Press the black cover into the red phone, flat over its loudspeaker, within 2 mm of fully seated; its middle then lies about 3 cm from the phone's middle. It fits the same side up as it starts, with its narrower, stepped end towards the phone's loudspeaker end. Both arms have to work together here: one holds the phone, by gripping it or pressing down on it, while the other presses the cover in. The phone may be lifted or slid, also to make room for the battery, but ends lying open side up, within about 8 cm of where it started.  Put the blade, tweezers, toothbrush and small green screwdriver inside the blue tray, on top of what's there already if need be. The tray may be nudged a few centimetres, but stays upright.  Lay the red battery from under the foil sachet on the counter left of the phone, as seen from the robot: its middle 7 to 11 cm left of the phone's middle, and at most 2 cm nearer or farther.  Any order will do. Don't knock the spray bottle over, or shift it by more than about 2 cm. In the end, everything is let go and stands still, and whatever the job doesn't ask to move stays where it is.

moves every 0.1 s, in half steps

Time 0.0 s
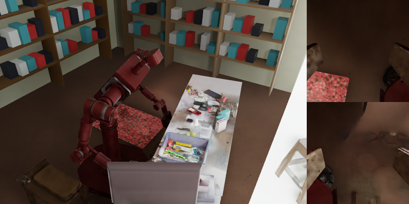C534 R467906544520598494466501406074e390805567 L540903735524597493464502407074e464804769 E500565

B500505502
R502500506 L498502505 B500510501
R504500505 L498502505 B501514500
R502502506 B501518500
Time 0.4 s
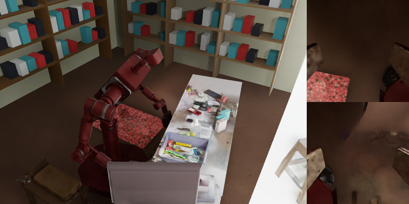C534 R468906546520598494466501406074e391804569 L540903737524597493464502407074e464804771 E500565

R502500506 B501519500
R501500504 B501519500
B501519500
B501519500
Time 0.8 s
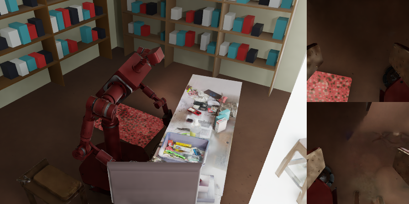C534 R470906551520598494466501406074e393804574 L542903741524597493464502407074e466804775 E500565

B501519500
B501519500
B501519501
B501519500
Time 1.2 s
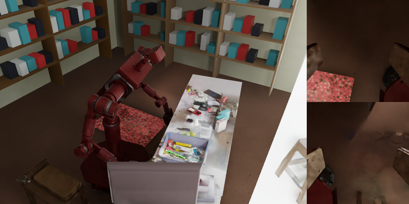C534 R471906555520598494466501406074e394804578 L544903745524597493464502407074e467804779 E500565

B501519500
B501518500
B501518500
B501518500
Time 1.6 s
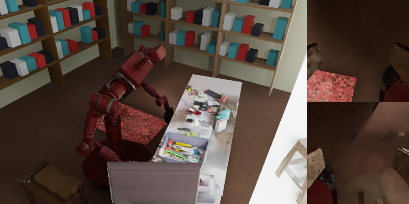C534 R473906560520598494467501406074e396804583 L545903750524597493464502407074e469804784 E500565

B501519500
B502519500
B502519500
B502519500
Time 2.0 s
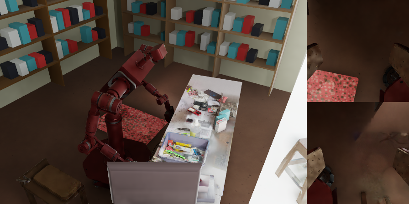C534 R475906564520598494467501406074e398804587 L547903755524597493464502407074e471804789 E500565

B501519500
B501519500
B501519500
B501519500
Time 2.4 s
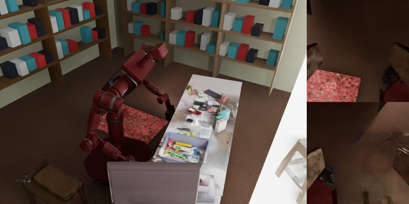C534 R477906568520598494467501406074e400804591 L549903759524597493464502407074e473804793 E500565

B501519500
B501519500
B501519500
B501519500
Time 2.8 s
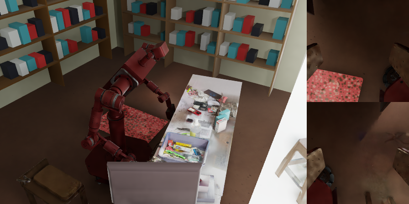C534 R479906573520598494467501406074e402804596 L551903764524597493464502407074e475804798 E500565

B501519500
B501519500
B501518500
B502518500
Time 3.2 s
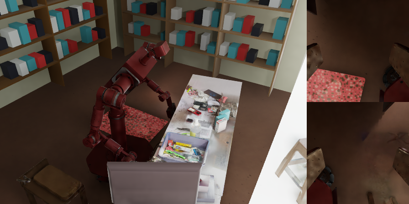C534 R480906578520598494467501406074e403804601 L553903768524597493464502407074e476804802 E500565

B502518500
B502519500
B501519500
B501519500
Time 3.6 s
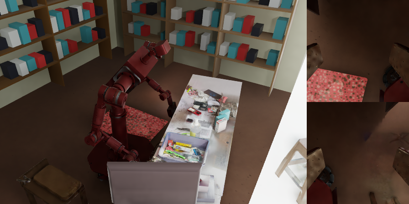C534 R482906582520598494467501406074e405804605 L554903773524597493464502407074e478804807 E500565

B501519500
B501519500
B501519500
B501519500
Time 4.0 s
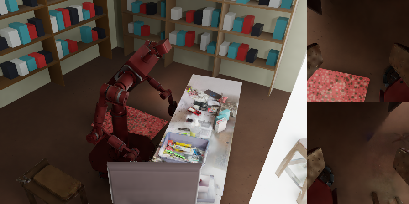C534 R484906587520598494467501406074e407804610 L556903777524597493464502407074e480804811 E500565

B501519500
B501519500
B501519500
B501519500
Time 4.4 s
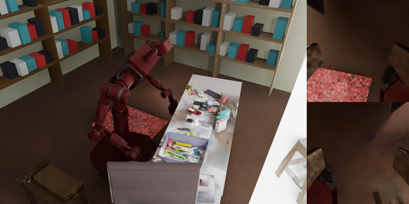C534 R486906592520598494467501406074e409804614 L558903782524597493464502407074e482804816 E500565

B502519500
B502519500
B502519500
B501519500
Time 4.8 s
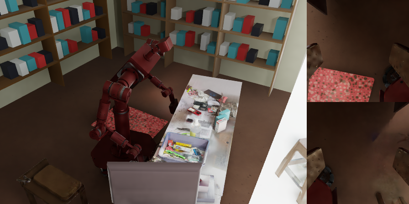C534 R488906596520598494467501406074e411804619 L560903786524597493464502407074e484804820 E500565

B501518500
B501518500
B501518500
B501519500
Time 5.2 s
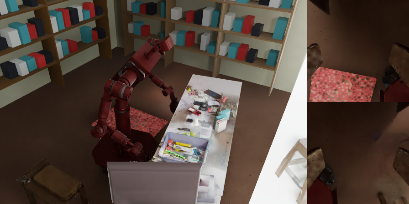C534 R489906600520598494467501406074e412804623 L562903791524597493464502407074e485804825 E500565

B501519500
B501519500
B501519500
B501514500
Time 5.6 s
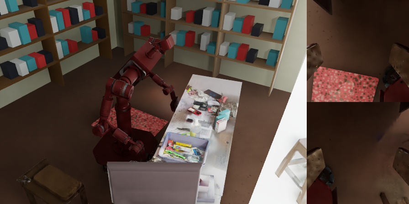C534 R491906605520598494467501406074e414804628 L563903795524597493464502407074e487804829 E500565

B501509500
hold
hold
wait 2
R494488489 L503486509
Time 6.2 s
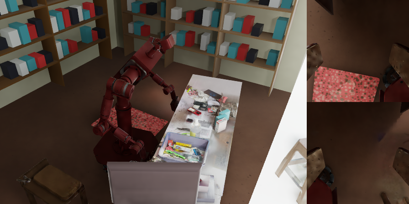C534 R492905606520598494467501406074e414804628 L564903797524597493464502407074e488804832 E500565

R486478478501500502500 L506474521501500504500
R464454453502500506500 L510448550503498508500
R449434436503500508500 L516424569502498510500
R442422423501500508500 L519412582504500511500
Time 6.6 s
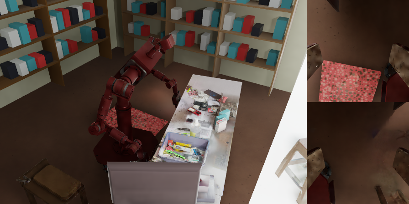C534 R484894596516599496466501406074e408800621 L566890808518598494464501407074e490801840 E500565

R438416416502502510500 L519404589504498511500
R437414414503502509500 L519402587502498512500
R435414415503500509500 L521400588504498511500
R437412419502500510500 L521400586505498513500
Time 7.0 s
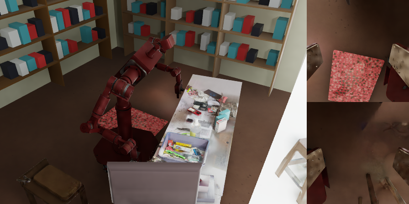C534 R472878580510599498465501406074e400793609 L569872825510599497466500406074e496796853 E500565

R441408419502500510500 L521396582503498514500
R447400424503500509500 L522390573504498511500
R452392432503502509500 L521386565503500509500
R458384443501496508500 L523380553
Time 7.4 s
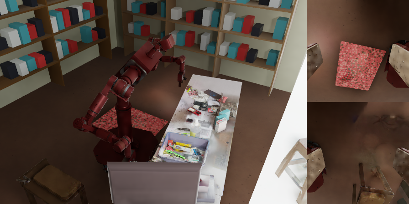C534 R460856564503600500465501406074e394781594 L573848841500600499467499406074e508790865 E500565

R468376452499490504500 L522372543
R479372465500490500500 L521372524
R485370476500490500500 L522370509
R492368484501488502500 L532374482
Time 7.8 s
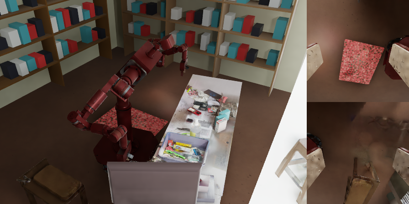C534 R456828556501600500471501404074e390766583 L578821847499600499467499406074e522782873 E500565

R500368489500488500500 L541382455499504498500
R522370503497488499500 L550400425499510498500
R538376516498488501500 L556416406499512496500
R565394532500492500500 L557434392499514496500e629454450
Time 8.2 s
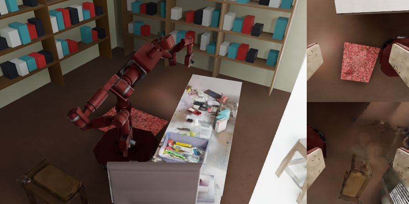C534 R462798559501600501480501402074e397751568 L588797830500600499461499408074e553775865 E500565

R588412543 L559446385499512498500e620448442
R601438555 L546456379499512498500
R612458562498498501500 L533462373501512496500
R615470565 L512476370497508491500e569476422
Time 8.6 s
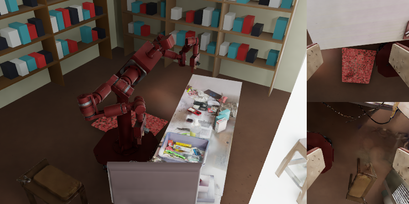C534 R484785571502600501480501402074e416719552 L597789803501600499454499411074e575769847 E500565

R611478566499500503500 L500484364490506484500e551480430
R613490570 L484494369489506483500
R614500574499500503500 L473502372492506484500
R608514576 L468504371490504484500
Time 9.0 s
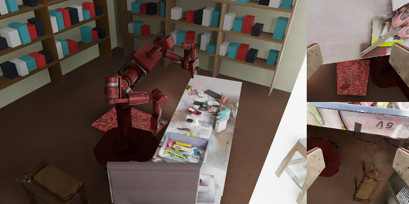C534 R509784587501600500478500402074e449693551 L593789775513599492452499412074e583768829 E500565

R607524578500500500500 L467504367489504483500
R603532578500502500500 L467506369491504482500
R603538580501502502500e649492554 L467508367489506483500
R603538578501502502500e639504560 L468516371488508483500
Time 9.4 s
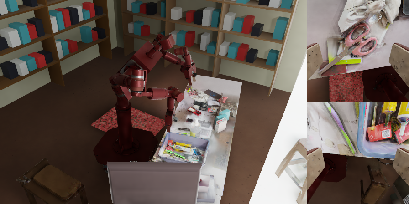C534 R532790603501600501476501403074e481690560 L586790746526595483449499414074e585770807 E500565

R603538580500502500500 L466522370487510481500
R604540581500502500500 L466528372484514478500
R603538580500504500500 L468536376483516476500e460540436
R585542569 L467540374484516478500e450546439
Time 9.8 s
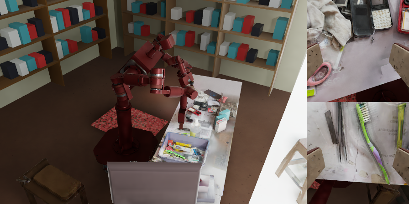C534 R554798620501600501473501404074e505696574 L579796719539587469440498420074e580775792 E500565

R566544553500502500500 L466542376484516480500
R532542529 L469538386484516480500
R507538508 L473534395484514480500e459528464
R500522500 L479524425490510484500e465528472
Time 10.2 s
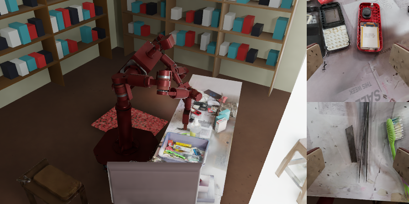C534 R560806626500600502472502404074e514702581 L573804696547576455432498427074e572780784 E500565

R500506500 L488514455493506492500
L494506479
L498502494
L500500500
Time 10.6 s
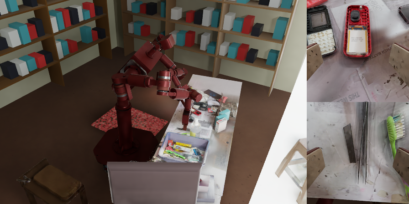C534 R560807626500600502472501404074e514703580 L572805691548574452431498428074e570781782 E500565

hold
hold
R500508494501500502460
R500516489501500502460
R499526490498502501479
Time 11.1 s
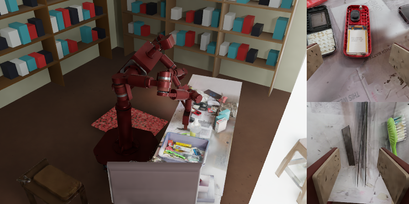C534 R560809625500600502472501404035e514704580 L572805691548574452431498428074e570781782 E500565

R499534492498502501490
R501528496
R500518500
R498508501500500500470
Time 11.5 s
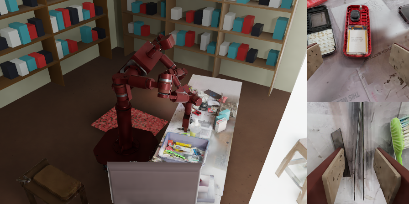C534 R560814624499600501471501404017e515707580 L572805691548574452431498428074e570781782 E500565

R498502501500500500470
hold
hold
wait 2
R500488500
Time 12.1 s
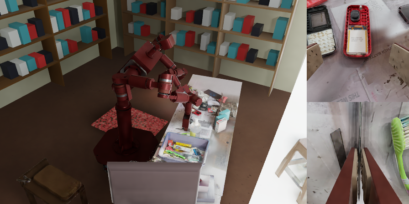C534 R560814624500600501471501404003e515707580 L572805691548574452431498428074e570781782 E500565

R500474500
R500470500
R500470500
R499484498
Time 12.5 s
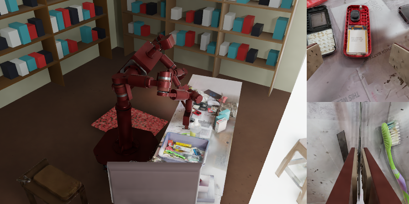C534 R561809623500600500471500404003e514704580 L572805691548574452431498428074e570781782 E500565

R500494500
hold
hold
R488490490500496500498
R478482480500492500498
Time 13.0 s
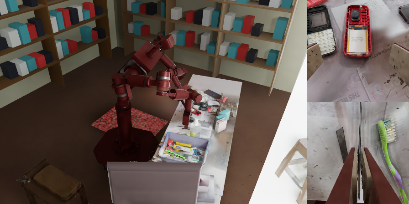C534 R560807623500600500473500404003e513703579 L572805691548574452431498428074e570781782 E500565

R458460460500484500498
R437442444500476500498
R430432434500472500498
R427430426502472499498
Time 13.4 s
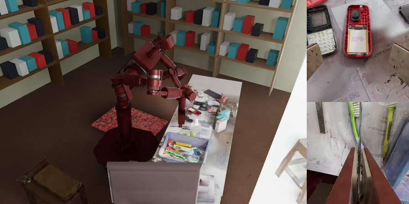C534 R548796612500600500490500400003e500695569 L572805692548574452431498428074e570781782 E500565

R448448408501468497498
R467464391499462498498
R502498387500462500498
R532528389500466500498
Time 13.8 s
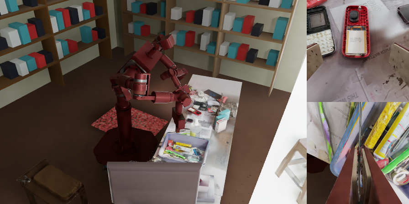C534 R542790587500600501523501403003e481695557 L572805691548574452430498428074e570781781 E500565

R542542398500470500498
R546544409500470500498
R530548442500482500498
R515552471501494502498
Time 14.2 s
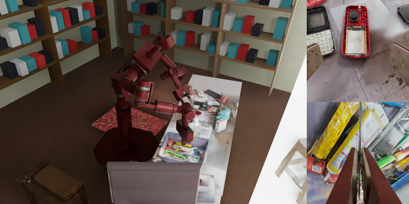C534 R549800570500600501539500408003e483703555 L572805691548574452430498428074e570781781 E500565

R507538489
R500526500
R500514500
hold
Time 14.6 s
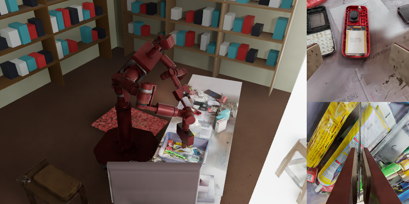C534 R550805570500600502540502408003e485706555 L572805691548574452430498428074e570781781 E500565

hold
hold
R501498502499500498526
R501498504499500498526
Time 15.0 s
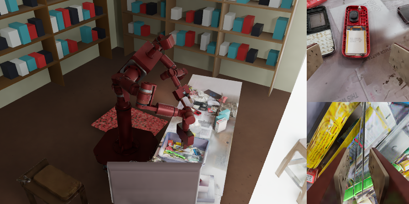C534 R550805570500600501540501408023e485706555 L572805691548574452430498428074e570781781 E500565

R501486502500500500509
R501470502
R493460528500508500500
R487454553500516500500
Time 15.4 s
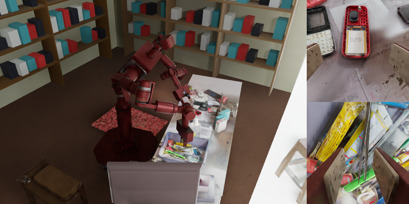C534 R549798574500600501535500406028e484702556 L572805691548574452430498428074e570781781 E500565

R482454581500524500500
R481458600500530500500
R494472613500530500500
R509486614499532498500
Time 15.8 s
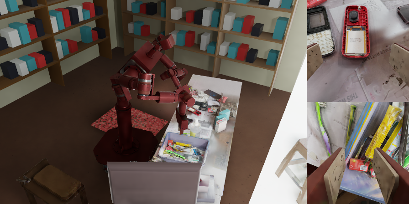C534 R547791595500600500511500401028e489695562 L572805691548574452430498428074e570781781 E500565

R529504609499530498500
R543516608500528500500
R550526603500526500500
R554532602500524500500
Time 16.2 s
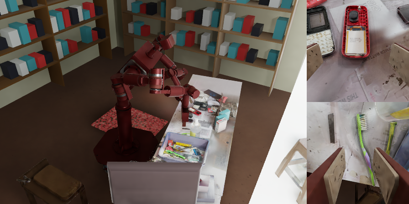C534 R556795618500600500489500401028e505696574 L572805691548574452430498428074e570781781 E500565

R544536580500518500500
R532538559500512500500
R515538531500506500500
R503534508
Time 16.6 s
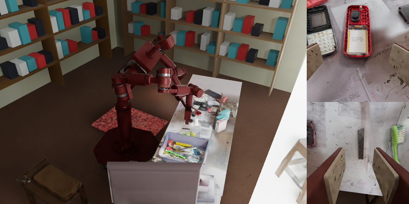C534 R562802629500600501482501402028e515700583 L572805691548574452431498428074e570781782 E500565

R498518501
R498504501
hold
hold
R501518497
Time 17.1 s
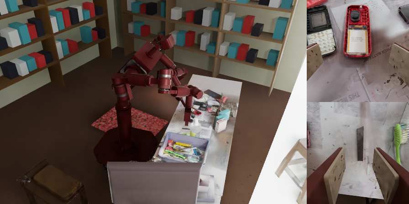C534 R562805629500600501481501402028e516702583 L572805691548574452431498428074e570781782 E500565

R501536496502498499500
R499548496500496500500
R499552498
R499536498
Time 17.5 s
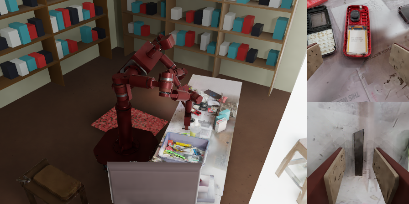C534 R562813628500600501482501402028e517707583 L572805691548574452431498428074e570781782 E500564

R497520499
R500508500500500500472
R500502500500500500472
R499500498500500500492
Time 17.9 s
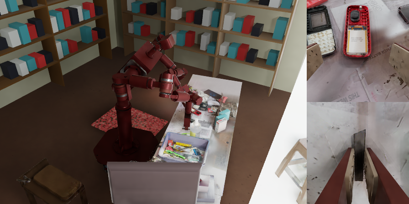C534 R562815628500600501482501402009e518709583 L572805691548574452431498428074e570781782 E500564

R500498500500498500492
R500500500500500500492
hold
hold
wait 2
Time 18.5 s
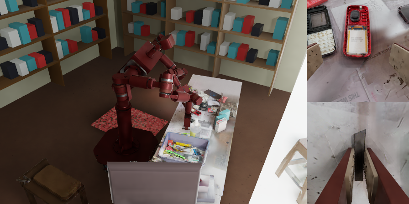C534 R562815628500600501483501401009e517708583 L572805691548574452431498428074e570781782 E500565

R500484500 L500500500500500500480
R500468500 L500502500500500500480
R477452476500494500492 L500502500500500500494
R452442454500488500492
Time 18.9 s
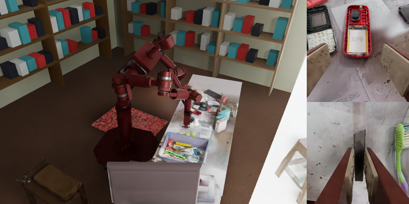C534 R559808625501600501487501401009e513703580 L572805691548574452431498428056e570781782 E500565

R436438434500486500492
R426440424500484500492
R426442416500482500492 L507512489
R431446412500480500492 L516524479502502499500e492510501
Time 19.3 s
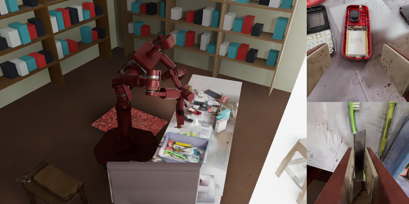C534 R546797611500600501499501400009e497694567 L573806690548574452431498428055e570781782 E500565

R456468401501478497492 L519528476e490510501
R478490395502474499492 L519534476
R505518401500472500492 L515524484
R529540409500472500492 L510514492
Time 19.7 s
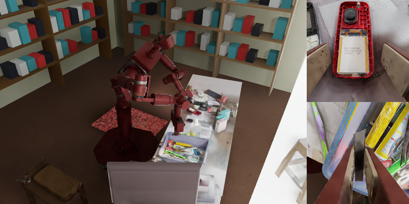C534 R540795587500600502523501403009e480696556 L577812685547574452430499429055e569783781 E500565

R521550441500482500492 L505506496500502500460
R511552472500494500492 L500502500500502500460
R505540490 L500500500500500500460
R500526500 L500500500500500500460
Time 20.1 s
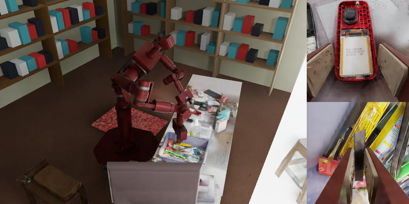C534 R543804581501600502528501404009e482702555 L577813684547574452429499429046e569783782 E500565

R500514500 L500500500500500500460
hold
hold
hold
hold
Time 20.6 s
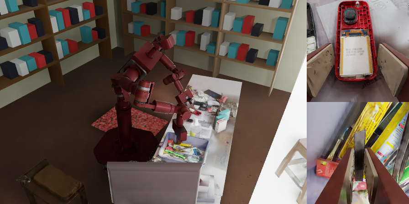C534 R543805581501600502528502404009e482703555 L577813684547574452429499429046e569783782 E500565

R501500502500500500516
R501498502500500500516
R500482500500498500505
R498466501
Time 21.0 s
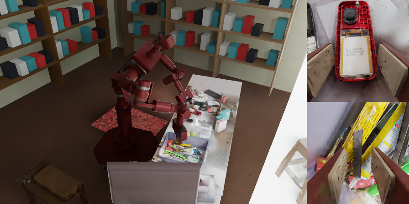C534 R543803580501600501529501404024e482702555 L577813684547574452429499429046e569783782 E500565

R496462508500484500530
R495464515500470500530
R490462520500442500507
R487462524500418500500
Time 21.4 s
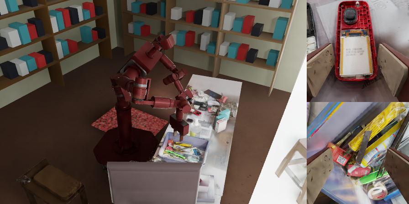C534 R541795584501600501561500420054e480698555 L577813684547574452429499429046e569783782 E500565

R487462530500412500500
R488462536500408500500
R496472542500414500500
R503482544500422500500
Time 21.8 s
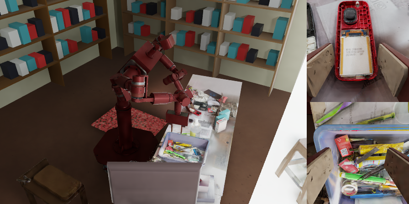C534 R539788591500600501597500476054e480696556 L577813684547574452429499429046e569783782 E500565

R514490557500432500500
R525496568500440500500
R540510587500440500500
R552522602500438500500
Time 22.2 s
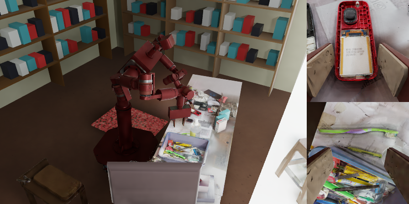C534 R545788608499600502597500525054e492697563 L577813684547574451429499429046e569783781 E500565

R556528607498440501500
R559528610498442501500
R558528607501440502500
R559530609501440502500
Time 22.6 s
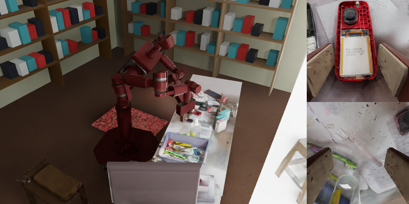C534 R556793629499600501579500561054e510702577 L577813684547574451429499429046e569783782 E500564

R556530607500444500500
R555528605500444500500
R541528579500458500500
R528530554500472500500
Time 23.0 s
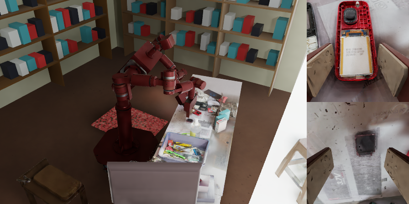C534 R568800650499600501547499588054e524710596 L577813685547574452429499429046e569783782 E500564

R513534529500486500500
R502536506
R498520501
R498506501
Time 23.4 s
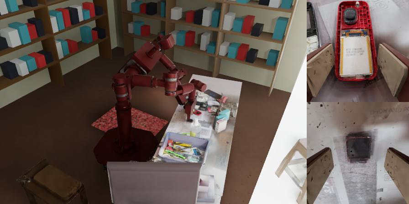C534 R569806653499600501543500590054e526715599 L577813685547574452430499429046e569783782 E500564

hold
hold
R502514499500498500500
R504528499
R502538499500498500500
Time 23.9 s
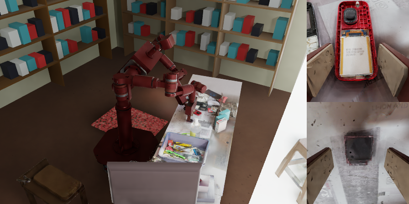C534 R570809652499600501543499590054e527717599 L577813685547574452430499429046e569783782 E500564

R501540502
R500528500
R498516501
R498508501501498502460
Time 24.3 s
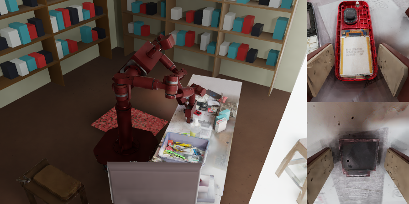C534 R570815652499600501542499591044e527720600 L577813685547574452430499429046e569783782 E500564

R500502500500498500460
R500500500498500501466
R500500500498500501466
R501500502500500500466
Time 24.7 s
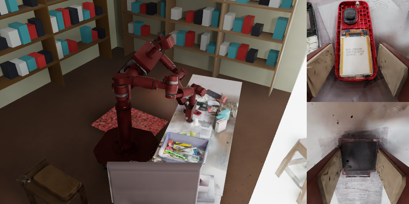C534 R570815653499600501542500591034e527720600 L577813685547574452430499429046e569783782 E500564

hold
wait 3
R500482500 L487500505
R498464501 L473500508
R501466527500510500490 L463502509
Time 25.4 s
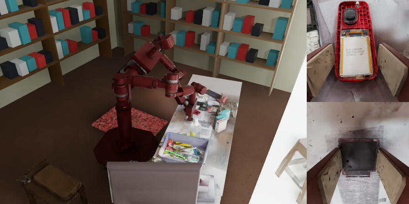C534 R571812652499600500541500591034e527718600 L575813686548573452430499429046e568784782 E500564

R504476552500520500490 L458502513
R504488571500522500490 L454502514
R504498582500526500490 L454502513
R503500584500526500490 L460502512
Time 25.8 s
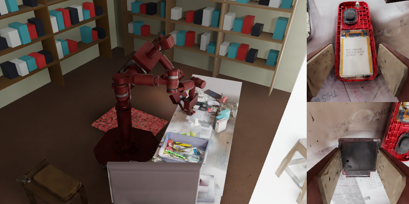C534 R571808668499600500560500580034e530718612 L565813689548573452430499429046e564787780 E500564

R504500582500526500490 L465502510e473520497
R501508555500516500490 L482500504e478516499
R501516525500506500490e504528518 L494502502
R500510511e501524504
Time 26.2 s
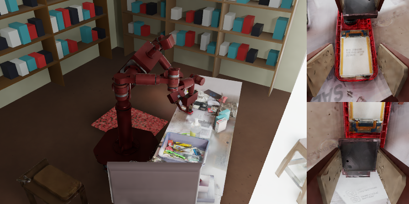C534 R571810679499600501567500574034e532721622 L562813690548574452429499429046e560789780 E500564

R499504503
hold
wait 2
R508502504
R513504506
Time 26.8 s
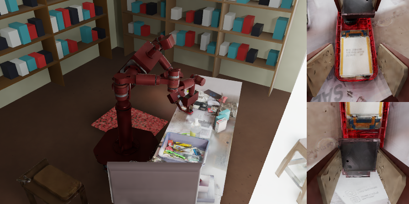C534 R573810679499600501569500573034e532722622 L562813690548574452429499429046e560789780 E500564

R508506504
R500506500
R500508500
R500508500e501520496
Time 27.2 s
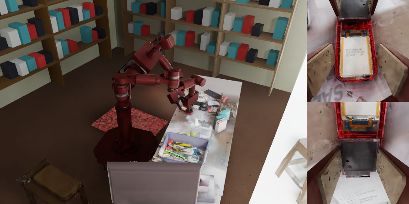C534 R573812680498600501568500574034e532723623 L562813690548574452430499429046e560789780 E500564

R500504500500500500514e501518496
R501502502500500500512
R500500500500500500506
hold
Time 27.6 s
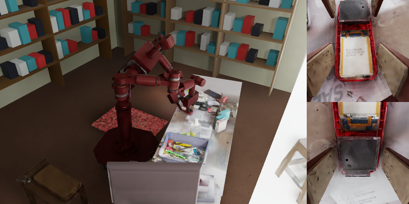C534 R573812680499600501568500573047e532725623 L562813690548574452430499429046e560789780 E500564

hold
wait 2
R500492500
R500484500
R500488500
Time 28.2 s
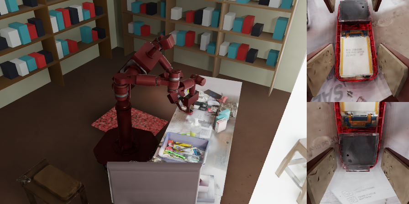C534 R574811679499600500568500573047e532725623 L562813690548574452430499429046e560789780 E500564

hold
hold
hold
R500500500500500500475
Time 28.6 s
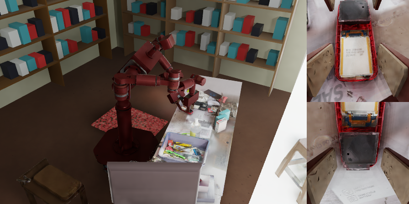C534 R574810679499600500568500573038e532724623 L562813690548574452430499429046e560789780 E500564

R500500500500500500475
R500500500500500500492
hold
hold
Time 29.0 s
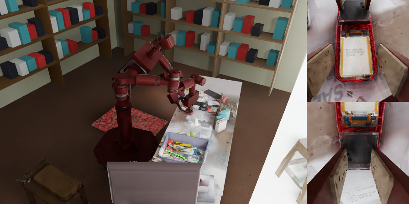C534 R574810679499600500568500573023e532724623 L562813690548574452430499429046e560789780 E500564

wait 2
R498506501
R497512503
R499510503
R500508500
R500508500
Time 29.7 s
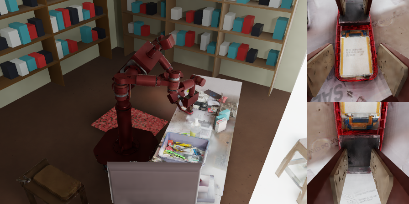C534 R573812679499600501568500573023e532725623 L562813690548574452430499429046e560789780 E500564

R500506500
Re499516496
Re499516496
hold
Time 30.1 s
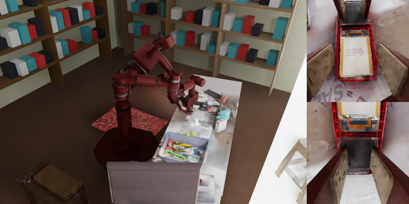C534 R573813680499600501568500573023e532727622 L562813690548574452430499429046e560789780 E500564

hold
hold
hold
R499484498 L500500500500500500514
R497468497 L500500500500500500513
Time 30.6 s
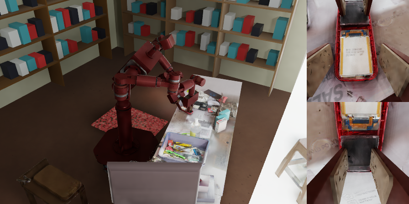C534 R573811679499600500568500573023e532726621 L562813690547574452430499429055e560789780 E500564

R489466481501522497500 L499500498500500500507
R479468465501544497500 L500500500
R464464441501570496500 L497486503
R452458419500592494500 L495472504
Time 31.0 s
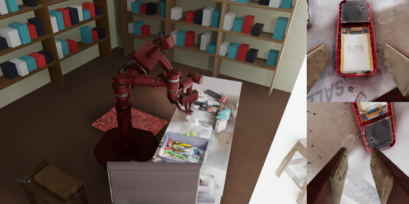C534 R567803670502600501593498537023e530720609 L561812691547574453430499429059e560788779 E500564

R450456407502596493500 L507458502501494502507
R448456408502598493500e458460400 L520448501502490506508
R454466412500590494500 L555456493506474511500e497474450
R463474420500580494500 L586468486510458516500e501460436
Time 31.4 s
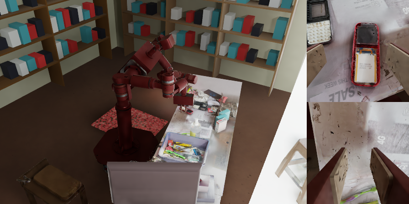C534 R557795652506600498594494466023e521711589 L569803691549579463442498419066e561784771 E500565

R468484410498578494500 L600472483511452519500
R466492400496574495500 L608474481512450521500
R469504388496578495500 L612488481509454518500
R468512375497586497500 L612494481504460518500e538418463
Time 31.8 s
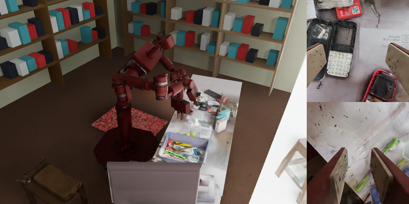C534 R549794629506600492557491418023e511707575 L593800687545588487474499404066e564770759 E500565

R475514388497578497500 L602506487504466516500e538422476
R480514407495566498500 L590510489504472511500
R489518445497534499500 L552518492502486506500
R496524476500508500500 L520526497
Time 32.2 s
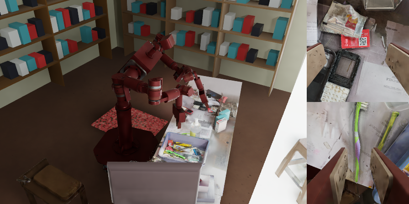C534 R545798612503599488522488403023e502707566 L608803684541591495489499401066e568759754 E500565

R499516492e497498499 L508514499e512492509
Re501492502 L502504499e513488508
hold
hold
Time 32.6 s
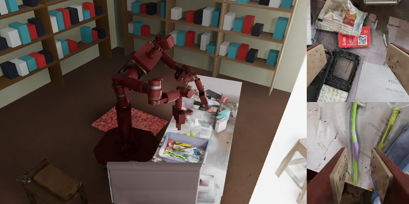C534 R545800611503599488522487403023e501707566 L608805684540592495489499401066e569758755 E500565

hold
hold
hold
R492510503500498500500 L511514502500496500500
R487520505499496498500 L522528503500490500500
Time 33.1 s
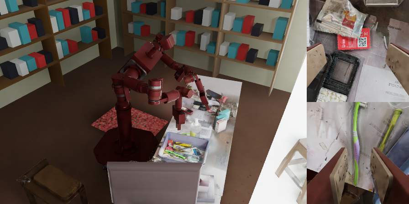C534 R544801612503599488523488403023e502708566 L610806684540592496491499400066e569758755 E500565

R494540500 L524536502499492498500
R498558494 L524540502499494498500e506494504
R498552494 L515528501e510488505
R501542496 L511514502
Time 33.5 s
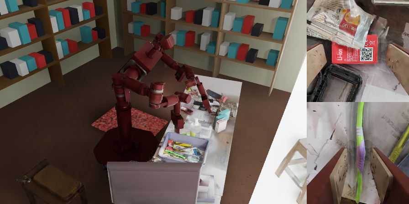C534 R543811611504599488524488404023e502713565 L614813684541591497495499400066e570758755 E500565

R501528497 L504508501
R499516498
R500508500501500502477 L500500500500500500460e510488505
R500502500501500502477 L500500500500500500460e510488505
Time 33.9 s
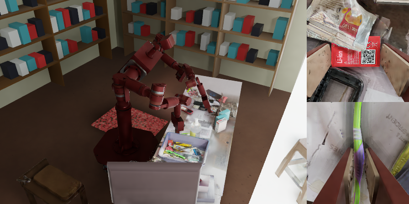C534 R544814611503599488523488403010e503715565 L614814684541591497495499400052e570757755 E500565

R500500500500500500491 L501498502500500500460
R500500500500500500491 L498500501500500500460
R500500500500500500491 L500502500500500500460
hold
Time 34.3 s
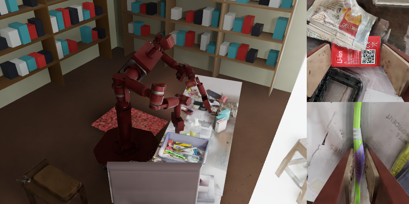C534 R544814611503599488523488403010e503715566 L614814684541591497495499400052e571757755 E500565

hold
hold
hold
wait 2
R501486508 L497492497
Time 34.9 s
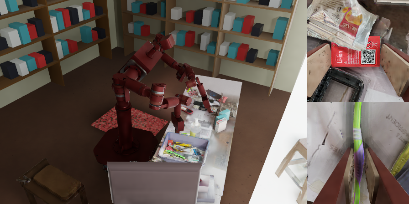C534 R544814611503599488523488404010e503714566 L614814684541591497495499400052e571756755 E500565

R504470516 L496484495
R506444528 L489484493
R505424537 L480486492
R485428505 L474480492e510476498
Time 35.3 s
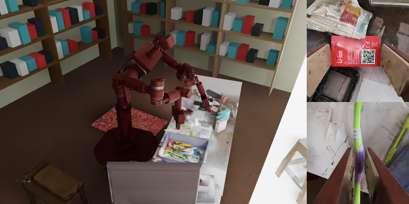C534 R544802616504599488523488404010e503708567 L611811683541591497495499400052e571755755 E500565

R466438472 L473476495e513470500
R450442437 L462476512501506502490
R438442416 L450476526500510500490
R461454395 L427488545500516500490
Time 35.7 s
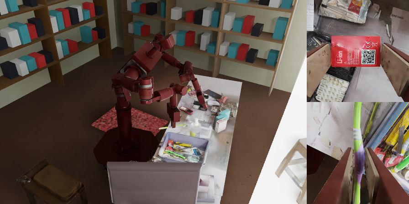C534 R534789602504599488525488404010e488702558 L601805687541591495490499401052e575754760 E500565

R485464386 L410500562500522500490
R517484388 L403502567500524500490
R547502389 L404502571501522502490
R562514395 L423506558500518500490
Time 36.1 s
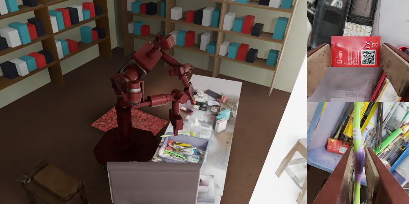C534 R539787578503599488524488404010e476703552 L581805700539591487473498404052e578763770 E500565

R570518400 L442514545502514499490
R561526416e528514507 L472524523502506499490
R553532430e531516508 L492530507
R531544457 L498518501
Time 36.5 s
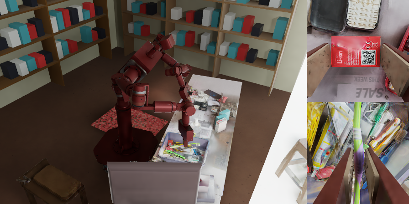C534 R551793560504599488523487404010e480707553 L575809704539591486469499405052e577768774 E500565

R514556480 L498504501
R504552494 Le510488503
R500546500 Le510486503
R500536500
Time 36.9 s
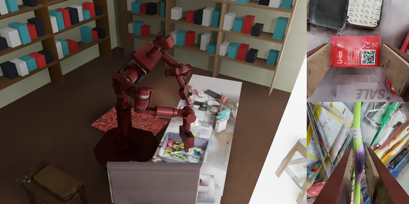C534 R553803559504599489524488404010e483712553 L575810704539591487470499405052e578767774 E500565

R500526500
R500512500
hold
hold
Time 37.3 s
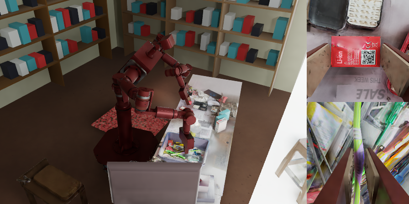C534 R552806559504599489524488404010e483713553 L575810704539591486470499405052e578767774 E500565

hold
R500500500500500500517
R500500500500500500517
R500486500500500500505 L502510499
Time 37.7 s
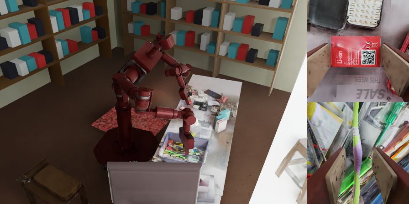C534 R552806559503599489524488404026e483713553 L575810704539591486469499405052e578767774 E500565

R500470500 L502520499
R496460529499504498493 L501518502
R489458559497510497493 L501514502
R483464587496512495500 L500508500501500502514
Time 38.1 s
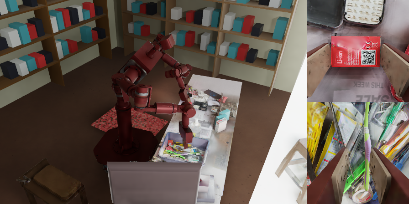C534 R551798568505599487517486402021e483708554 L575813704539591486469498405054e578768775 E500565

R478466610495514493500 L500502500501500502511
R482470615494516494500 L500500500500500500505
R485474618492518495500
R494480613492518495500 L500488500e508486499
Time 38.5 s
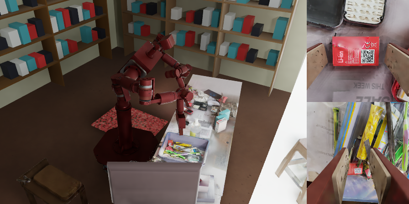C534 R546792592506598481501481402021e491702560 L575813704538591487469499405063e578768775 E500565

R501486608492518495500 L500476500e511480496
R503502578494514496500 L504458505
R502514546497508497500 L503442509
R501526515 L506434517
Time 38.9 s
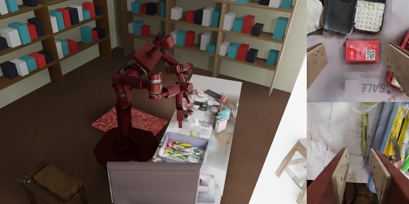C534 R547793607507597477491478403021e502700569 L576804707538592487470499405063e580763774 E500565

R501530491 L510430522
R499518492 L508448516
R499504498 L503468509
L501486504
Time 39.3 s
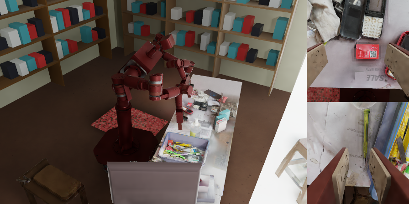C534 R547796606507597477492477403021e503702569 L577794710538592487470499405063e582759774 E500565

hold
hold
hold
R496514495500502511500
R492528488500502519500
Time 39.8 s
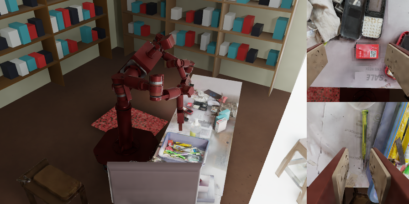C534 R547798605503597476492477403021e504704569 L577794710538592487470499405063e582759774 E500565

R493534486502500512500
R495534485
R496532482
R496532482
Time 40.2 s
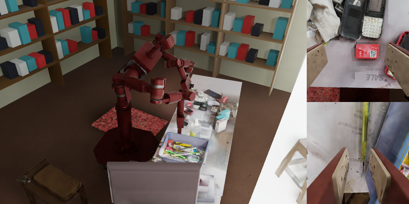C534 R546805602499597478493478403021e504708568 L577794710538592487470499405063e582759774 E500565

R496532482
R496532482
R497528486
R496524489
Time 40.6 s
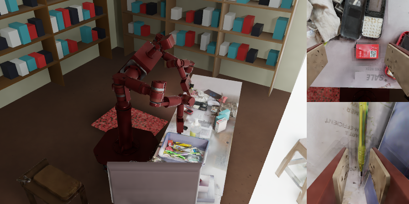C534 R545811599499598478493478403020e503711566 L577794710538592487470499405063e582759774 E500565

R497522492
R498518494
R499510496498500501480
R500502500498500501480
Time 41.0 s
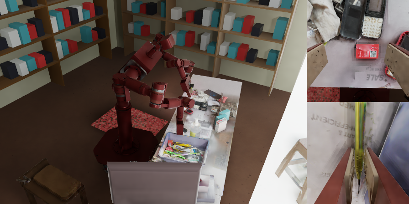C534 R545814598499597477493477403009e503713566 L577794710538592487470499405063e582759774 E500565

R500500500500500500491
R500500500500500500492
R500500500500500500492
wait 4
R491490505
R483480512
R479460531
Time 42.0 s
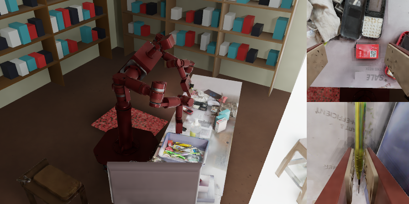C534 R543811599499597477493477403009e503711566 L577794710538592487470499405063e582759774 E500565

R478444546
R480436545
R480434539
R491434493
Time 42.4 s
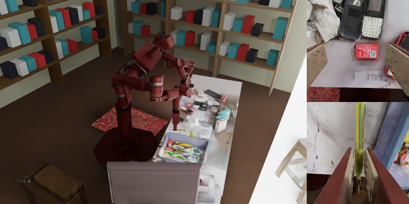C534 R539800607499597477493477403009e503704568 L577794710538592487470499405063e582759774 E500565

R503434450
R507464413
R509492388500500500492
R506518385
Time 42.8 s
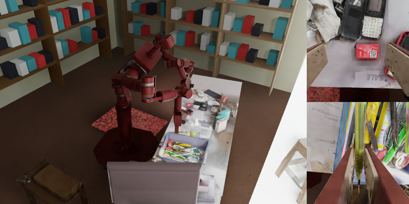C534 R540792589499597477495477403009e491701560 L577794710538591487470499405063e582759774 E500565

R503534397500500500492
R500544434
R499546467
R499536485
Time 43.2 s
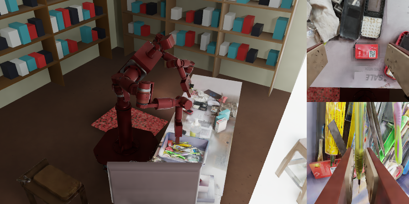C534 R540801576499597477495477403009e485706556 L577794709538591487470499405063e582759774 E500565

R499526496
R500514500
hold
hold
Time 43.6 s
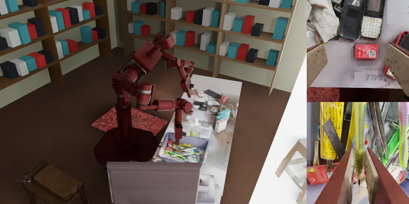C534 R540803576499597477495477403009e486707555 L577794709538591487470499405063e583759774 E500565

hold
R500498500499500498516
R500498500499500498516
R500488500500500500505
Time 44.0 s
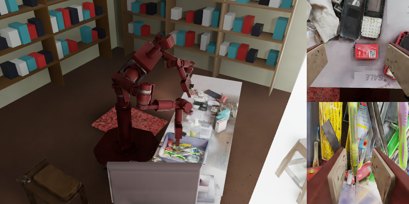C534 R540803575499597477494477403024e485707555 L577794709538591487470499405063e582759774 E500565

R498476501
R507456495509500495515
R517438488516498490515
R525430480524500483500
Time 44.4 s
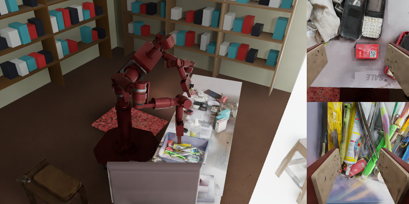C534 R542794574503598482496482402039e481704554 L577794710538591487470499405063e582759774 E500565

R530430477531500478500
R523448481524500485500
R513470489514500491500
R507486495507502495500
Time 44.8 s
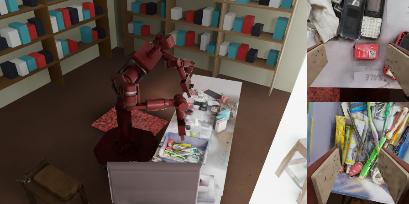C534 R547783570514599500495500400039e469705550 L577794709538591487470499405063e583759774 E500565

R501496497
hold
hold
hold
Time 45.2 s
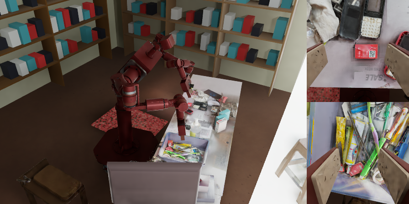C534 R547783570514599500494501400039e469705550 L577794709538591487470499405063e583759774 E500565

hold
hold
hold
hold
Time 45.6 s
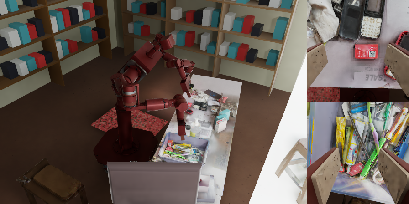C534 R547783570514599500494501400039e469705550 L577794709538591487470499405063e583759774 E500565

hold
hold
hold
hold
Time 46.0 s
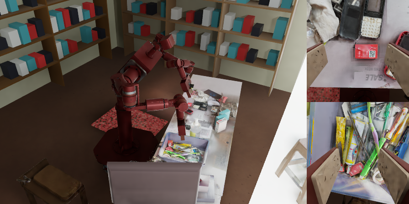C534 R547783570514599500494501400039e469705550 L577794709538591487470499405063e583759774 E500565

done
